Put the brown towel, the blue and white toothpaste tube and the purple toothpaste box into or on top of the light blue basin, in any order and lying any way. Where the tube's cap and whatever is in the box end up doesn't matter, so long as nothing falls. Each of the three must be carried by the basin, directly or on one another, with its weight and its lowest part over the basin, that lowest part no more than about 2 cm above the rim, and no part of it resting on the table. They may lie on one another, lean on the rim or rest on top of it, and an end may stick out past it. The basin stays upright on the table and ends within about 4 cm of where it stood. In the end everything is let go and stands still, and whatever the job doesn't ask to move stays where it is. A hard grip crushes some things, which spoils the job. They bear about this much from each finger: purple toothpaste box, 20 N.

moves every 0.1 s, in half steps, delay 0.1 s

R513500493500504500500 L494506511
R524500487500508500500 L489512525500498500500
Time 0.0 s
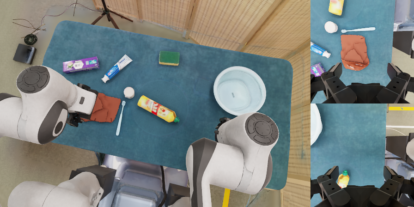C576 R558691261500600499477499403085e529606146 L435689290500600502476502403085e408606174

R560500467500526500500 L472530559500494500500
R595500449502544500500 L454548592498488500500
R635500424502568498500 L432572633494482501500
R659500402502584498500 L420588662490478502500
R654502397502574498500 L413600684489476504500
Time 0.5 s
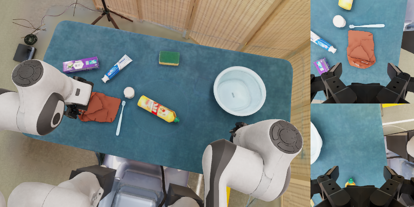C576 R572690256499600500456499410085e527606147 L430693300502600506483506402085e410604182

R638504401500558498500 L411606693489474504500
R596506422500534498500 L411608697489474504500
R564506445497518497500 L413606695489472504500
R533504471497508497500 L417602694490470502500
R515504484 L421600693492470502500
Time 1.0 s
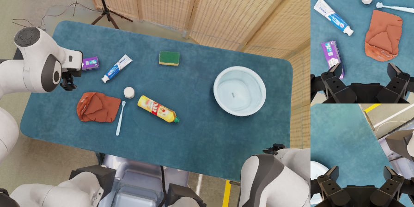C576 R594691242498600501432499427085e522607147 L412710335500600502502502400085e415601223

R510502490 L429614683494470499500
R508502490 L431628674496472499500
R508502490 L447642642496476499500
R508502490 L457648616496482499500
R507502492 L474624579498488498500
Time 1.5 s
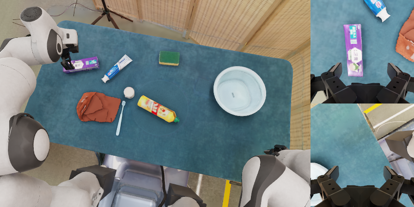C576 R595691241499600501432500427085e522607147 L400731361499600500517500401085e416612254

R505502493 L487596554500492498500
R503502495 L495554534
R501502496 L500522520
L501506514
L502500510
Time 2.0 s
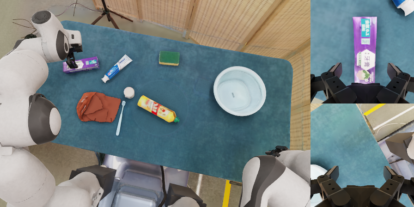C576 R595691240500600500432500427085e522607147 L398742367499600500519500402085e416621266

L502504508
L503506503
L501508504
L500508502
L503508503
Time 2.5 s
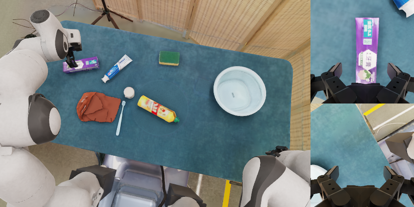C576 R595691240499600500431500427085e522607147 L398742368500600500520500402085e415621266

L503506503
L503506503
L501504504
hold
hold
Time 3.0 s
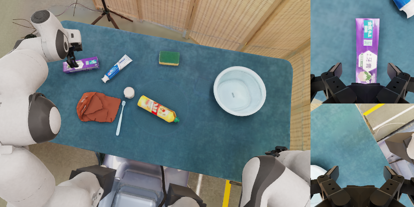C576 R595691240499600500431499427085e522607147 L399743368500600500520500402085e415621266

hold
hold
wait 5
L503512493
L504524491
L506558489
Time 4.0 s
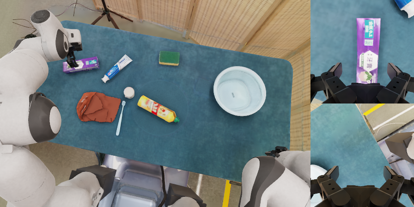C576 R595691240499600500431500427085e521607147 L398743368500600500520500402085e415623267

L507590486500502500500
L506598489
L503594493
L502574498
L498554500
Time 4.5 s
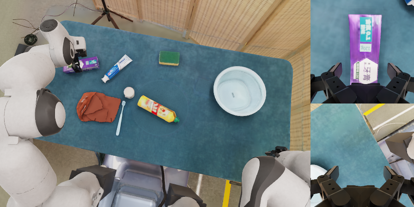C576 R595691240500600500431500427085e521607147 L400759366500600498521498402085e415627271

L499528504504504501469
L497510507504504501469
L497500507504504499471
L497496507504504499487
L499498504
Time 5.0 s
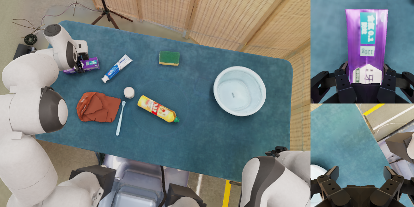C576 R595691240500600500431500427085e521607147 L400762366500600498521498402054e415630274

L499498504
L499498504
hold
hold
hold
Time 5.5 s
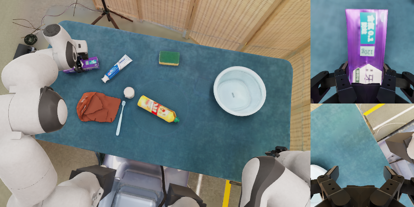C576 R595691240500600500431500427085e521607147 L399762367500600500519500402054e415630274

hold
L502490498
L502480498
L502452498
L502424498
L501380496
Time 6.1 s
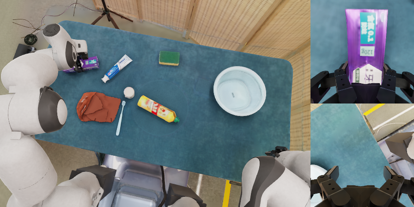C576 R595691240500600500431500427085e521607147 L399761367500600500519500402054e415629273

L502348489
L499340486
L496348482
L491384479495500505500
L489420478493500508500
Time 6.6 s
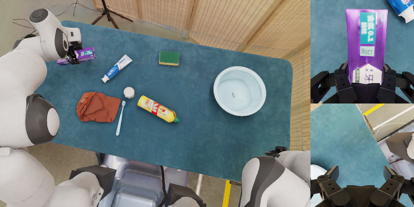C576 R595691240500600500431500427085e521607147 L401738369503600502519501402054e415620265

L490460480493498508500
L490482482493498508500
L490494484493498508500
L490494484493498508500
L490494484493498508500
L490494484493498508500
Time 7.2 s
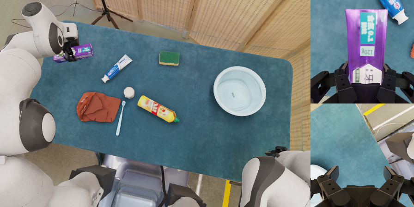C576 R595691240500600500431500427085e521607147 L400732368503600501518501402054e415617261

L491492488495498507500
L496492493497498505500
L499492496
L502492498
L500492498
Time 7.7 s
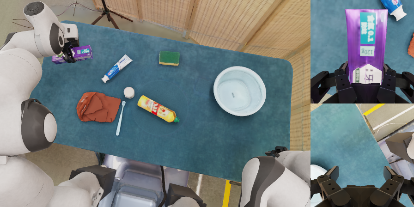C576 R595691240500600500431500427085e521607147 L400731367500600499519499402054e415617261

L500494498
hold
hold
hold
hold
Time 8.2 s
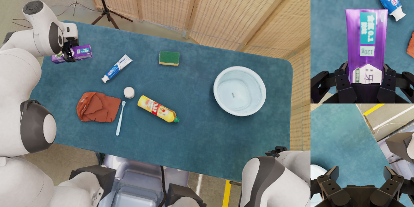C576 R595691240499600500431500427085e522607147 L399730366500600499519499402054e416616260

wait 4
L514502497
L525500495502502500500
L565496488503506497500
L601490483505510495500
L646484473507516492500
L674478465510520492500
L690476459512522489500
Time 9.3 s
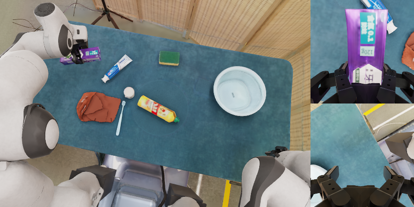C576 R595691240500600500431500427085e522607147 L414730364502600499513499401054e419614258

L693474456514524487500
L689474455514526487500
L685476458513526485500
L685478458515526483500
L686478460515528483500
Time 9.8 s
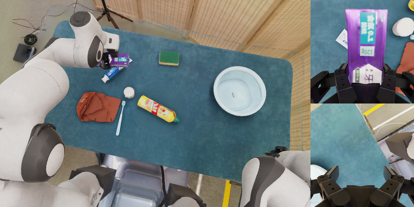C576 R595691240500600500431500427085e522607147 L454726356508600505493505400054e426610250

L686480462517530482500
L686478462517532482500
L687478464519532482500
L687478466519534482500
L685478466519534484500
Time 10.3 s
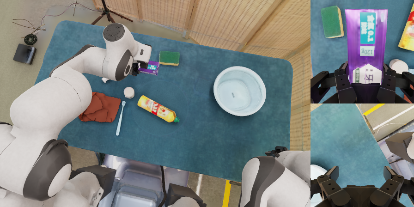C576 R595691240500600500431500427085e522607147 L490723348518598512474516405054e432609246

L685480468519536484500
L689484474519536486500
L692486479519536486500
L696490489520534488500
L701494494522534487500
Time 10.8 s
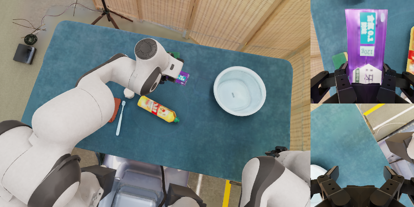C576 R595691240500600500431500427085e522607147 L520717338527595517458528414054e439609244

L704498497522532487500
L708500496520528488500
L710500496520526490500
L712498495518524490500
L712496497518522490500
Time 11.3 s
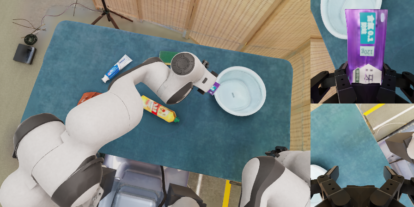C576 R595691240500600500431500427085e522607147 L555714330536591522442540429054e450616247

L711496500518520490500
L709500500519518492500
L704504499517516492500
L679534505511512496500
L654564510507506496500
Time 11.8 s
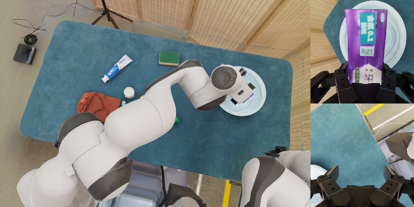C576 R595691240500600500431500427085e522607147 L593711322543586526434550444054e468631250

L605610520
L566644529
L537644531
L525624531503498495500
L520594528505498493500
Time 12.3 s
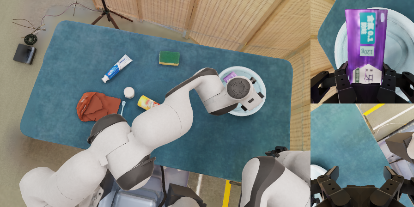C576 R595691240500600500431500427085e522607147 L603734322542587525433549445054e479648252

L522572524505498493500
L521552520505498493500
L520544516505498495500
L520530516505498495520
L519520514505498495520
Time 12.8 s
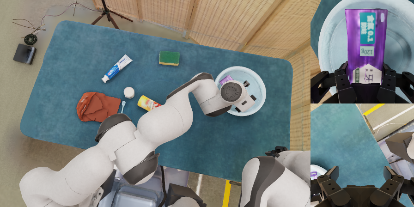C576 R595691240500600500431500427085e522607147 L604744323543587526433549445055e481656253

L519512514503498493519
L516508515503498493506
L516510515503498495500
L513512514503498495500
L511514514
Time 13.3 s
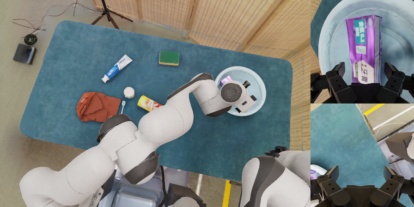C576 R595691240499600500431500427085e522607147 L605744324544586526434551445074e481658253

L510512510
L507508505
L504500501
L502494500
L498492498
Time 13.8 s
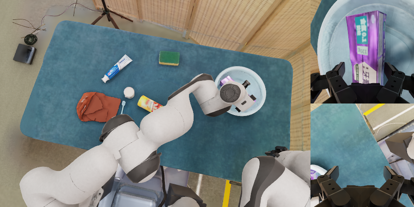C576 R595691240499600500431500427085e522607147 L607746325545585528435552445074e482661254

L496494499
L494496499
L494496499
L494498499
L494498499
L495498497
L495496497
L495496497
L495498497
L495498497
L495500497
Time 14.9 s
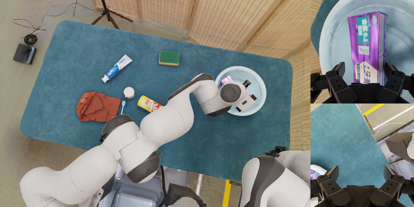C576 R595691240499600500431500427085e522607147 L607746325545585528435553445074e482661254

L495502497
L495502497
L495502497
L498502498
hold
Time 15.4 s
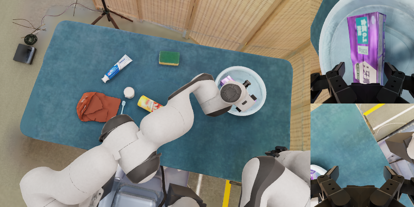C576 R595691240499600500431500427085e522607147 L606746325545585528435552445074e482660254

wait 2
L495488497
L490474494
L474436485
L460402478
L427370467496494499500
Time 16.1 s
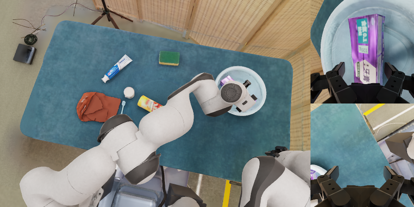C576 R595691240499600500431500427085e522607147 L605740324544585528434552445074e479652252

L399352456490488500500
L356368449486482501500
L324390442480480502500
R490502510500498500490 L298430437476476503500
R479504519500496500490 L288458435476474501500
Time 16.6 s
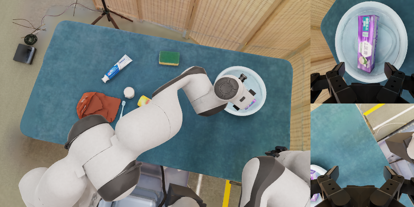C576 R595691240500600500431500427085e522607147 L587718320541587528440549437074e467629247

R448512544502490500490 L286474436476472501500
R420520564502484502500 L292478438477470499500
R383530593502476502500 L300474443477468499500
R356538611503470505500 L306470445479466496500
R342544620503466505500 L309464449481466498500
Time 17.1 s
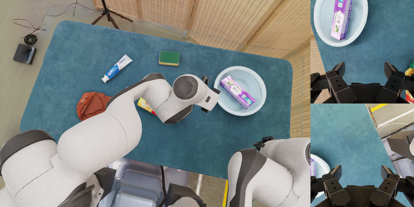C576 R582693252501600501440502420075e526606149 L543713311532592521455535417074e442607232

R340546622503462505500 L309462451480466500500
R342548622504460507500 L311460450480466502500
R344546621504458507500 L312458454482466502500
R347540625504456507500 L313456458484464501500
R348536629504454507500 L315456460484460499500
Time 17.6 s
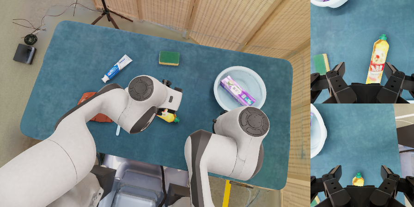C576 R553700275501600505464505407075e532601160 L505709303523596515475521405074e424599213

R348536633504450507500 L317456459484458499500
R347538633504448507500 L320456461485458499500
R349540635502446508500 L322454462488460501500
R347540635501444506500 L321454465488460503500
R347540635501444506500 L320454469491460504500
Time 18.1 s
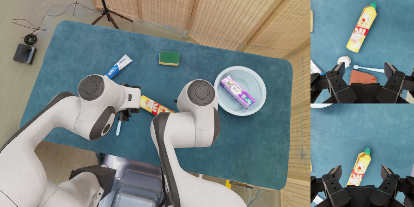C576 R528706295500600509491508401075e535598180 L472705296516598508499509400074e410600194

R349538637503444505500 L318452472493460506500
R354538638504444501500 L316452474495462507500
R356538639506444499500 L316454474495462507500
R356536641506444499500 L317454476497464507500
R355536642506444499500 L317454478497466507500
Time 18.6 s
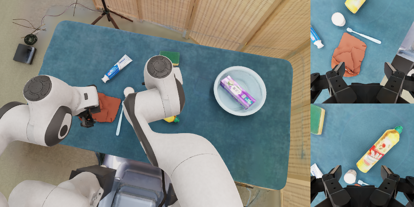C576 R496714320496599511528512405075e532604209 L432699288508600502527500404074e407607173

R355536644506446499500 L317454478499468506500
R353534646504450499500 L316454480499472506500
R353536644504452499500 L314454481499476506500
R355536644503454497500 L310452483499478506500
R362558640503458497500 L326450488501484506500
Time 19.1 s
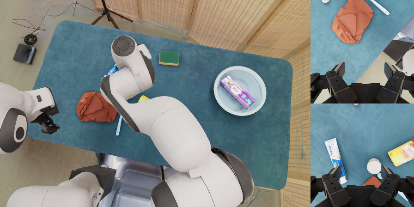C576 R468721343494599515555516418075e524621233 L396696281502600499548498412074e413612164

R369578634503460497500 L339452494501490504500
R399598612502468500500 L380458503
R426610594502476500500 L410466511
R462590570500484500500 L443474520
R485562552500490500500 L464480524
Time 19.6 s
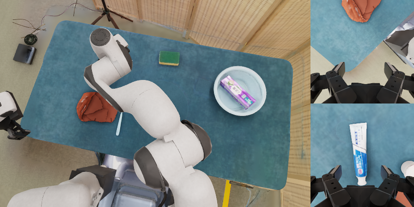C576 R448738358492599515568516429075e514643249 L377691276501600501554500416074e416612163

R500520537500494500500 L473484526497506503500
R508490527 L475484526497506503500
R510474518 L477484525497506503500
R511470514 L477482525
R510474510500494498500 L479484525
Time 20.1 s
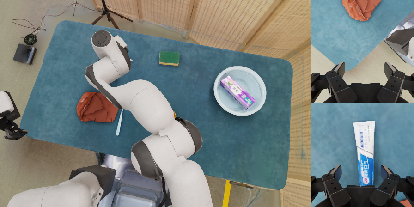C576 R446746362492598515569517430075e511654253 L375691276501600501553500415074e416611164

R510478508500494498500 L484490520
R510482506 L492498512
R507488505 L499502506
R506496501 L504502501
R503500497 L508500498
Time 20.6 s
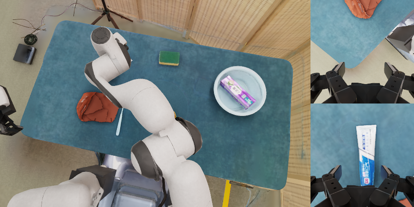C576 R447743364492599515571516431075e511654253 L372689280499600499551499414074e415608169

R503500497 L507498496
L507498496
L507498496
L507498496
L505498495
R499500496 L505498495
R497500495 L503498495
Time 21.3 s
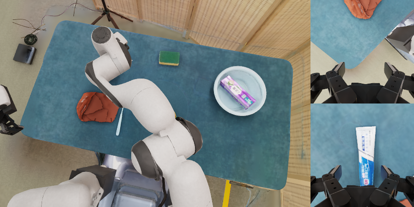C576 R447743364493599515571516431075e511654253 L372690280500600498551499414074e415608170

R497500495 L503498495
R497500495 L503498495
R497500495 L503500495
R497500495 L503502495
R497500497 L502504498
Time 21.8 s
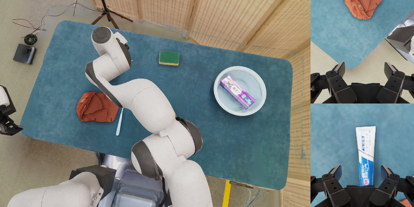C576 R447743364493599515571516431075e511654253 L373689279500600499552499414074e415609169

R497498497 L502504500
hold
hold
hold
R500514500
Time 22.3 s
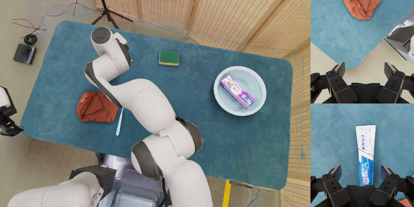C576 R447743363492599515571516432075e511654253 L373689279500600499552499414074e415609168

R500528500
R500562500500498500500
R497590505502496500500
R496598509
R495598513
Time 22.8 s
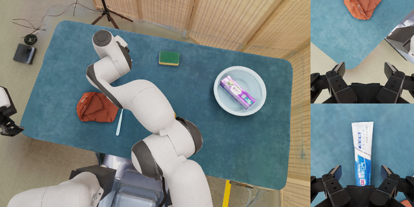C576 R447749361492599513572514432075e511655254 L373689279500600499552499414074e415609168

R497580517
R496562521506498499500
R497538523508498498460
R495520526508498498460
R496510528508498498460
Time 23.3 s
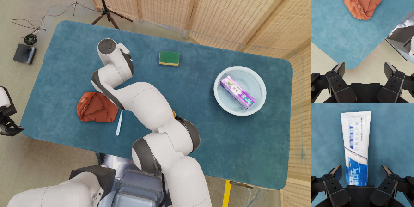C576 R447761360491599512572514432058e510661255 L373689279500600500552500414074e415609168

R496508528508498498460
R497510525506498499460
R497510525506500499461
R497510523506500499461
R497510523505500497461
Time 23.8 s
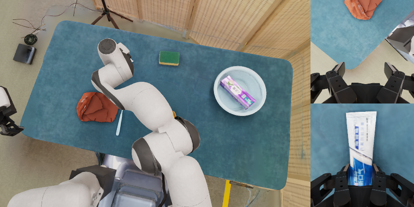C576 R447761361491599512572515433040e510661255 L373689279500600500552500414074e415609168

R498508519505500497490
R499508515
R500506510
R502506508
R501494506
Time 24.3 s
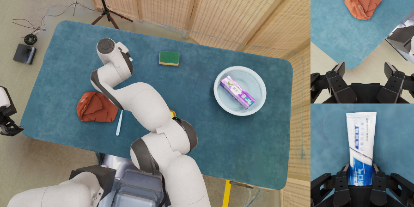C576 R446762362492599514573515433040e509664255 L373689279500600500552500414074e415609168

R501484506
R503456505
R503428505
R503382503
R502342500
R504326491
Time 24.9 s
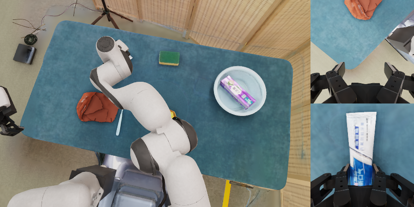C576 R446755365492598516572517433040e509661255 L373689279500600500552500414074e415609168

R503326483
R501362477
R500398473
R500438473495500503490
R500462473493500504490
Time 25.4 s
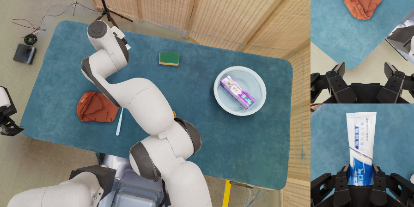C576 R447735367494598518573517433040e510653252 L373689279500600499552499414074e415609168

R500472473493500504490
R498472474493500504490
R498472474495500503490
R499472476495500503490
R499472476495500503490
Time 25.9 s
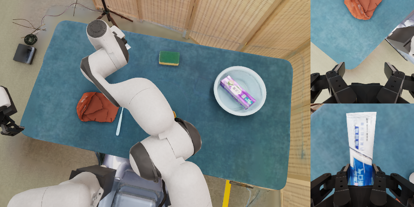C576 R446734366494598517573517433040e510652252 L373690279500600499552499414074e415609168

R503476477495500503490
R506484480
R507496486
R506506490
R501512496
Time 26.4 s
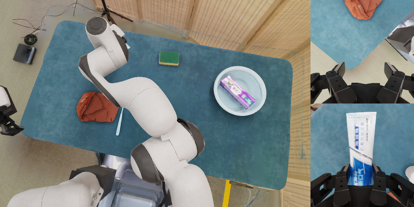C576 R447729363492599515572516433040e511648251 L373689279500600500552500414074e415609168

R498512500
R495506505
R496500509
R494498510
R494498510
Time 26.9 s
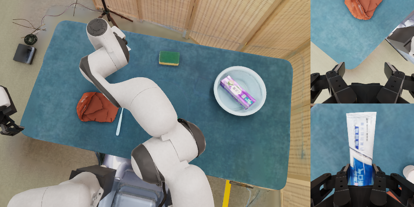C576 R447731362493599514573515433040e511648251 L373689279500600500552500414074e415609168

R496500509
R497500507
R497500507
R497502505
R497502505
R497502505
R497502505
R499502504
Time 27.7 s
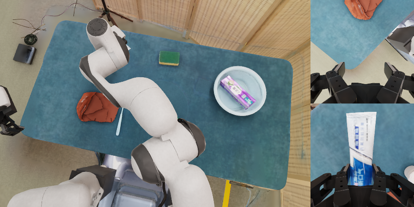C576 R447730363492599515572516433040e511648251 L373689279500600499552500414074e415609168

R498504502
hold
hold
hold
hold
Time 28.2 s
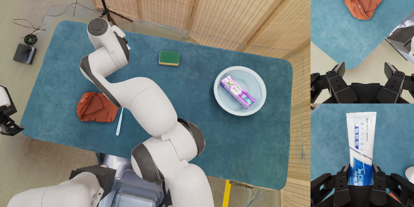C576 R447731364492599515572516433040e511649251 L373689279500600499552500414074e415609168

hold
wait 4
R515498495
R529496492
R566492484498504498490
R605490473496506499490
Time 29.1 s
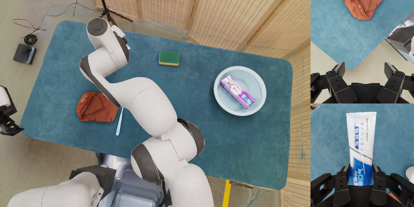C576 R448731364492599515572516433040e513647251 L373689279500600499552500414074e415609168

R650484457496510499490
R684476442494512499490
R703472428494514499490
R709470416493516497490
R706472411493518497490
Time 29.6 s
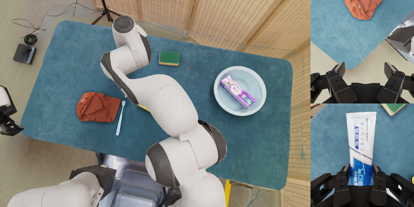C576 R473729362493599513567514427040e524636248 L373689279500600499552500414074e415609168

R701474408493518497490
R696478411493518497490
R697478415493520497490
R695480417493520497490
R693480420493522497490
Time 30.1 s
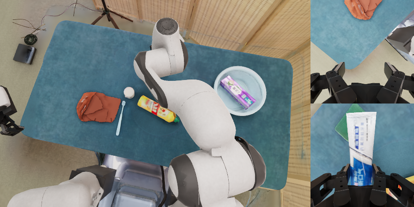C576 R510725353495600508559509419040e537622238 L373689279500600499552499414074e415609168

R693480420493520497490
R691480420493520495490
R689478418493520495490
R687478419493520495490
R683478420493520497490
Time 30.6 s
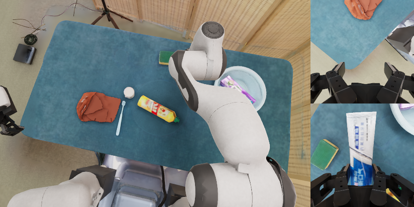C576 R550721343498600504547504412040e547615230 L373689279500600499552499414074e415609168

R682478422493518497490
R682478422493516497490
R680478425496516499490
R673484428496512499490
R666490436498508500490
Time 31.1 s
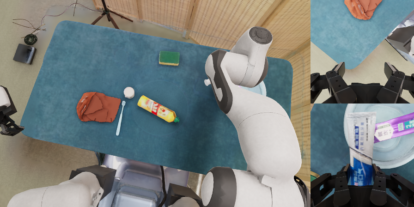C576 R586718333500600501538501407040e555613225 L373689279500600499552499414074e415609168

R632524447
R600558460
R555586478
R523604491
R505602497
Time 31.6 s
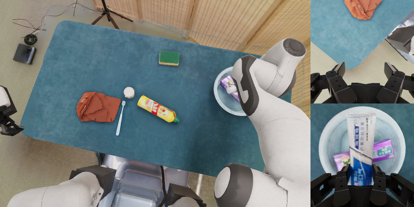C576 R605723326500600500536500407040e560615225 L373689279500600499552499414074e415609168

R501592494
R500570492
R500554490
R499532488502500498524
R499516488502500498524
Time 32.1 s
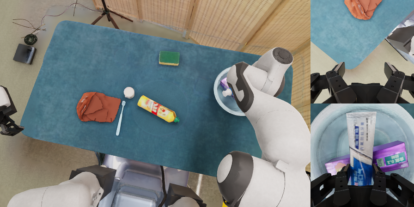C576 R605739328498600499536500407040e564620231 L373689279500600499552499414074e415609168

R499506486502500498524
R501502485502500498517
R501502485
R501502485
R499504484
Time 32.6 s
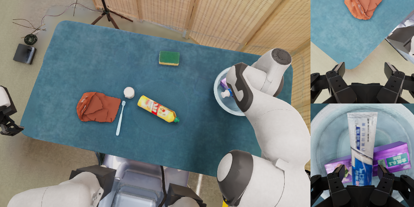C576 R605740328499600500536500407063e564621231 L373689279500600499552499414074e415609168

R499502484
R501500485
R502496489
R503494493
R502494498
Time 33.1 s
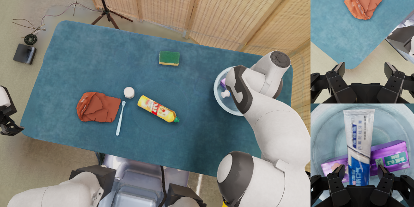C576 R605740326499600500536500407063e563620231 L373689279500600499552499414074e415609168

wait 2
R500504502
R500504502
R500504502
R500504502
R500504502
R500504502
R502504502
R502504502
R502504502
R502504502
R502504502
R502490502
R503476503
R494438501
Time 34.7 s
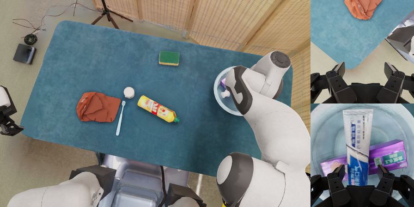C576 R605740326499600500537500407063e562618229 L373689279500600499552499414074e415609168

R486402501
R447376491500494500467
R411364484500488500467
R359394473498482500468
R324432460498478500484
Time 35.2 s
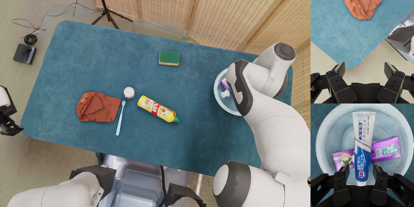C576 R597723327500600501541500409031e557613224 L373689279500600499552499414074e415609168

R305470448498474500500
R301494440498474500500
R305502442500474500500
R313500446500472500500
R317496449502472500500
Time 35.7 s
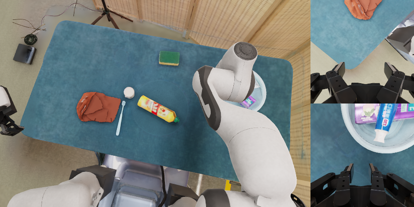C576 R560722321499600499560500420030e546606215 L373689279500600499552499414074e415609168

R320494451502472498500
R320492453504470499500
R318494453504470499500
R320494455504470499500
R321494457502470500500
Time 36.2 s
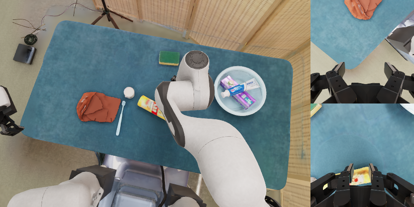C576 R528723315499600498576500435030e539604211 L373689279500600499552499414074e415609168

R321494459502470498500
R324496462503470497500
R325498464503472497500
R321502469502472500500
R320508473500474500500
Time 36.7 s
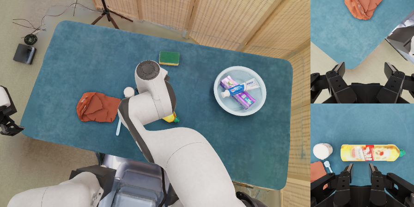C576 R490723306500600499590499456030e531604211 L373689279500600499552499414074e415609168

R316514480500476502500
R319540488498480502500
R327566492498482502500
R361594499497488503500
R393612505497492503500
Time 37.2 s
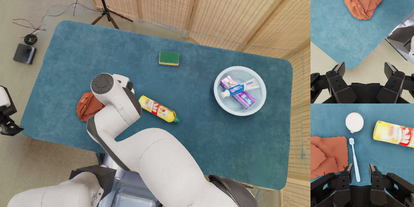C576 R458729299501600501596499473030e525608218 L373689279500600499552499414074e415609168

R431596513
R459574519
R478538523500506502500
R489510523502508502500
R490494521502508502500
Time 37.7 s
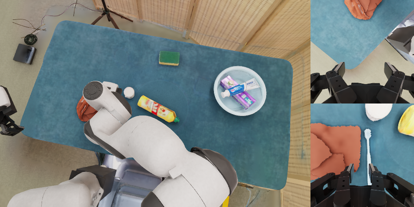C576 R451744298500600498597500476030e520616229 L373689279500600499552499414074e415609168

R491488516502508500500
R490488512502506500500
R492490510502506500500
R493494508
R497496505
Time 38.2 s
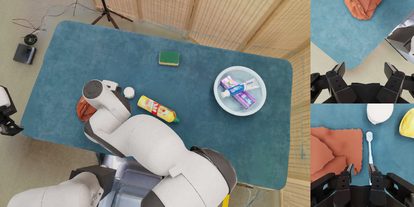C576 R450743300499600500597500475030e520616229 L373689279500600499552499414074e415609168

hold
hold
hold
hold
hold
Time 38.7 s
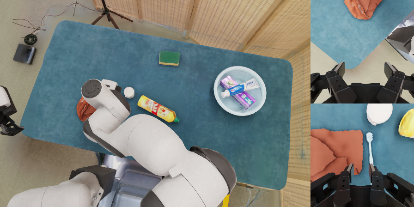C576 R449743300500600500596500474030e520617229 L373689279500600499552499414074e415609168

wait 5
R500514500
R500528500
R500560498
R496586499500498502500
R492588500
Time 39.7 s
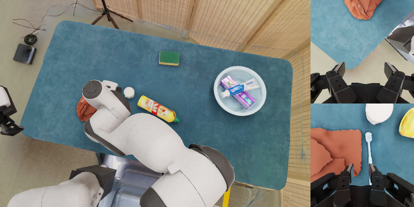C576 R450748300501600500597498474030e519619232 L373689279500600499552499414074e415609168

R492578500
R490556502
R491538506
R491524508
R493520508
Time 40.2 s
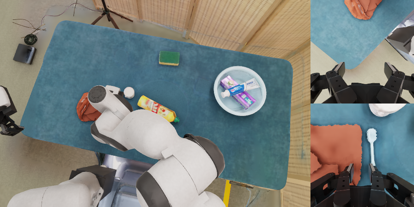C576 R450760299501600498597498475030e517624237 L373689279500600499552499414074e415609168

R495516505503500503470
R495516503503500503470
R495516503501500504471
R502518500500502500487
R502518498500502500491
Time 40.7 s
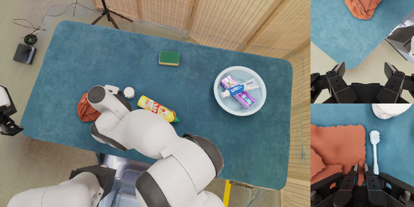C576 R449760300500600500597500475009e516625237 L373689279500600499552499414074e415609168

R502516498500502500491
R502516498498500502491
R502516498
R502516498
R502516498
R502516498
R502504498
R502490498
R498452498
R492414500
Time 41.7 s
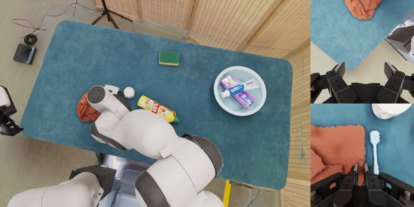C576 R449760301501600500597499475009e516625237 L373689279500600499552499414074e415609168

R472362504
R456318505
R432296508
R418292507
R411302507497496503491
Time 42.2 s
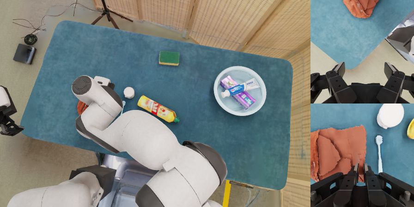C576 R440734305502600502596499473009e516619231 L373689279500600499552499414074e415609168

R407312506495496505491
R419314503493496506491
R430310499493496506491
R454322494493498506491
R469334488491496508491
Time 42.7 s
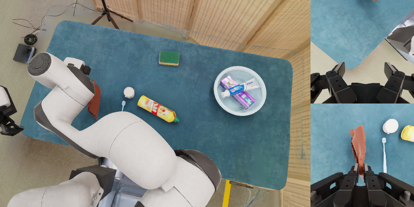C576 R427700309504600503596497473009e513617227 L373689279500600499552499414074e415609168

R480372484491496508491
R488406480491494508491
R489444478491492508491
R488468474491492506491
R488480472491492506491
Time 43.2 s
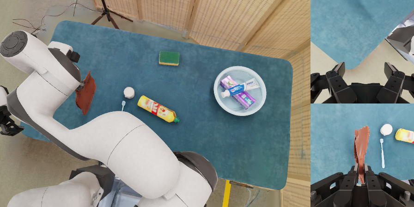C576 R426685310503600503596498471009e512617226 L373689279500600499552499414074e415609168

R488484472491492506491
R488484474491492508491
R488484474493492508491
R491484479495492505491
R497484484497494503491
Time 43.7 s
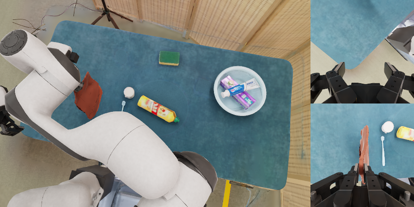C576 R425684309501600501596499473009e512617226 L373689279500600499552499414074e415609168

R502488489
R505492495
R506498499
R506502501
R504504501
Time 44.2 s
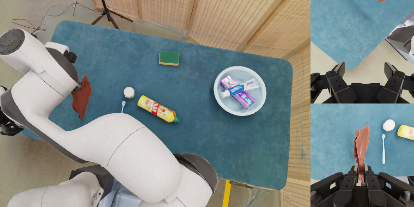C576 R424682307500600499597500475009e512616225 L373689279500600499552499414074e415609168

R504506501
R504504499
R502504498
R500504498
R500504498
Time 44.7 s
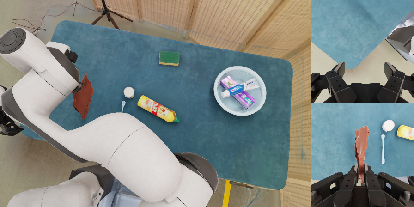C576 R425682307500600499597500475009e512616225 L373689279500600499552499414074e415609168

hold
hold
hold
hold
hold
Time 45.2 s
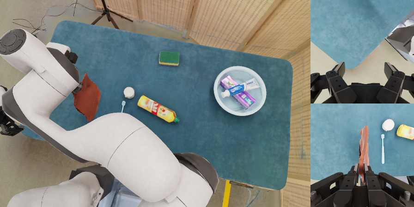C576 R425683307501600499597499475009e512616225 L373689279500600499552499414074e415609168

hold
hold
hold
hold
hold
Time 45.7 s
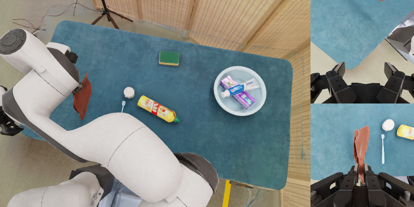C576 R425683307500600499597499475009e513616225 L373689279500600499552499414074e415609168

hold
hold
hold
hold
hold
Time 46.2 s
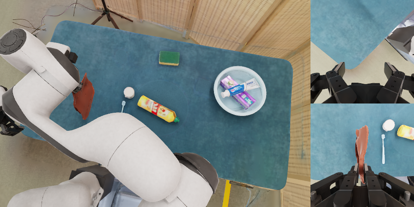C576 R425683307500600499597500475009e513616225 L373689279500600499552499414074e415609168

hold
hold
hold
hold
hold
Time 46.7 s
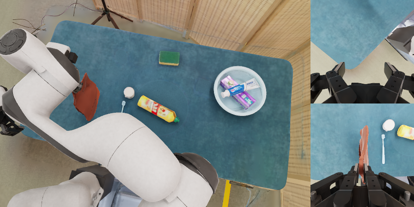C576 R425683307500600499597500475009e513616225 L373689279500600499552499414074e415609168

hold
hold
hold
hold
hold
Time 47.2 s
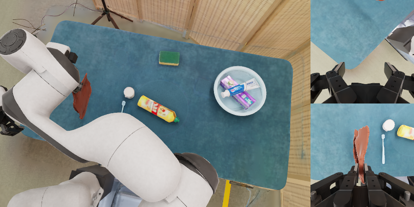C576 R425683307500600499597500475009e513616225 L373689279500600499552499414074e415609168

hold
hold
hold
hold
hold
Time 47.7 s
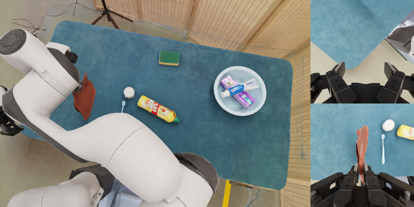C576 R425683307500600499597500475009e513616225 L373689279500600499552499414074e415609168

hold
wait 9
R513500503
R526502505
R565504515500502500491
R596504520500504500491
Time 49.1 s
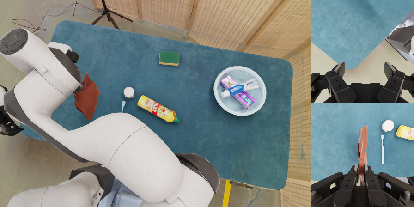C576 R426683308500600500597499474009e514615224 L373689279500600499552499414074e415609168

R639504527
R668504531498504502491
R687504531500506502491
R695506530500508500491
R692506528500508500491
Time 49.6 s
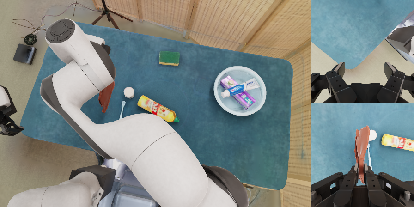C576 R457684316500600500595499469009e524609218 L373689279500600499552499414074e415609168

R684506526500506502491
R678506527500506502491
R674506530501506504491
R673504532501506504491
R671504535501506504491
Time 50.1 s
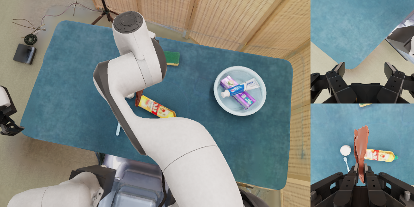C576 R495686323501600500592499462009e532604211 L373689279500600499552499414074e415609168

R670504537499506504491
R668504538499506504491
R667504542501506504491
R665504544501506504491
R664506549501506504491
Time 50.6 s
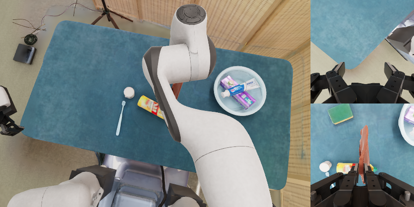C576 R531687329502600500589498455009e539604211 L373689279500600499552499414074e415609168

R663510555499504504491
R662514561499504506491
R665516565499502506491
R653524555
R642530541499500506491
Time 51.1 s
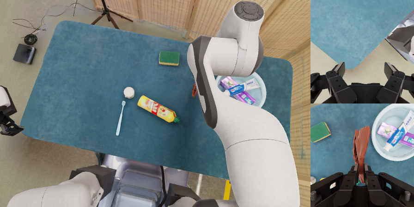C576 R562689332502600500586498450009e545605214 L373689279500600499552499414074e415609168

R622536523
R608538509
R597542494499496504491
R592546482499494504491
R588554473501494504491
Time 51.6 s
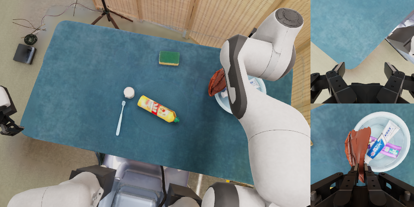C576 R587695331501600499585499447009e552608218 L373689279500600499552499414074e415609168

R587562465501494504491
R584572462501494504491
R582576462500494502491
R580582464500494502491
R577586467501494504491
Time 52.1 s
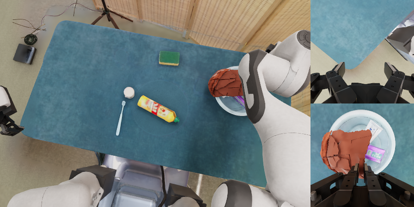C576 R607708320501600499585499448009e557609217 L373689279500600499552499414074e415609168

R574592472501494504491
R574596474501494504491
R571598477500494502491
R569598479500494502491
R553580489500494502491
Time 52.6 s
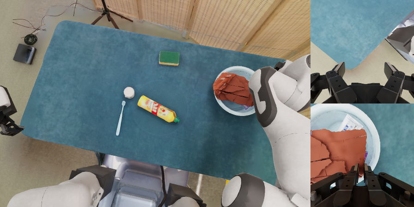C576 R622724311501600499585499448009e563611218 L373689279500600499552499414074e415609168

R538562498500494502491
R521538510501494504531
R508520519501494504531
R501508522502494502531
R501506524502494502519
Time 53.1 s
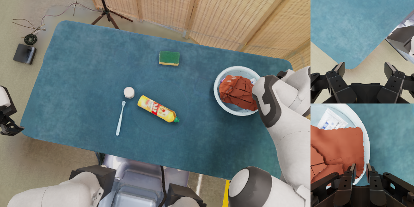C576 R627731307500600499585499447034e566614220 L373689279500600499552499414074e415609168

R501506522502494502506
R498506521500494502500
R500506520
R500506520
R501506516
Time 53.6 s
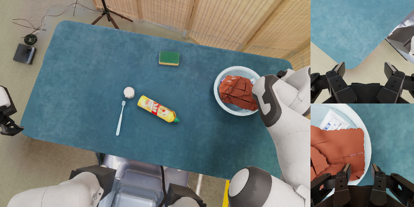C576 R627731309500600500586500449040e566614221 L373689279500600499552499414074e415609168

R502504510
R503502503
R503498497
R501496494
R501496494
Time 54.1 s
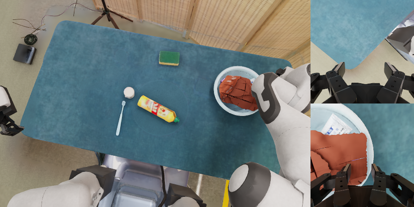C576 R627732311500600500586500450040e567616222 L373689279500600499552499414074e415609168

R497496495
R497496497
R497496497
R497496497
R497496497
R497496497
R497496497
R497496497
R497496497
R497498497
hold
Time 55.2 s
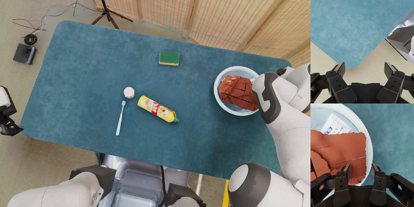C576 R627732311500600499586500450040e567615222 L373689279500600499552499414074e415609168

hold
R497502497
R497502497
R497492497
R497482497
R494454489
R488430482
R476402464
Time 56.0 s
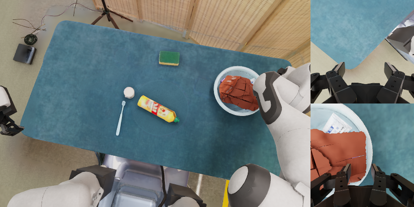C576 R627729310499600499586500450040e566614220 L373689279500600499552499414074e415609168

R464384446
R458388437
R455400434
R464430444
R473458459
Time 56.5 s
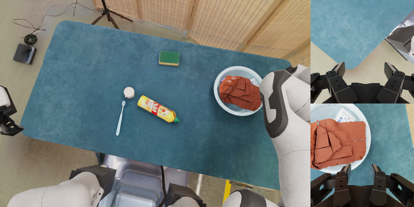C576 R621709302499600499586500450040e558606210 L373689279500600499552499414074e415609168

R485484477
R494500489
R500508498
R502508502
R505504503
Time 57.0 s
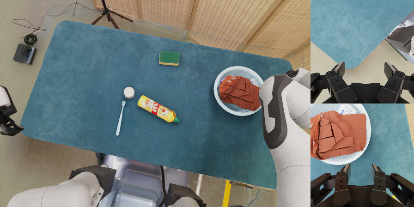C576 R618705297499600499586500449040e554603204 L373689279500600499552499414074e415609168

R505502505
R505502505
R505502505
R505502505
R505502505
R505502505
R505504503
R505504503
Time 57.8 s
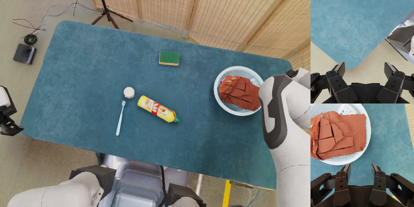C576 R618705298500600499586500450040e554603204 L373689279500600499552499414074e415609168

R503504503
R502504502
R502502502
hold
hold
hold
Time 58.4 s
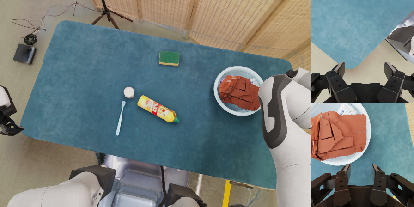C576 R618705298500600499586500450040e554603204 L373689279500600499552499414074e415609168

hold
hold
hold
hold
hold
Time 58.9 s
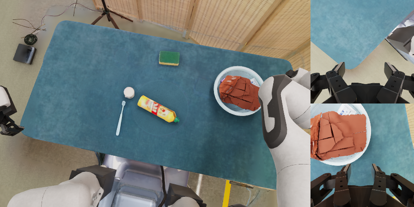C576 R618705298500600500586500450040e554603204 L373689279500600499552499414074e415609168

hold
hold
hold
hold
hold
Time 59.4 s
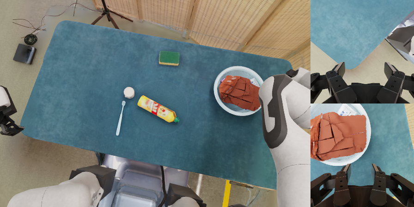C576 R618705298500600500586500450040e554603204 L373689279500600499552499414074e415609168

done
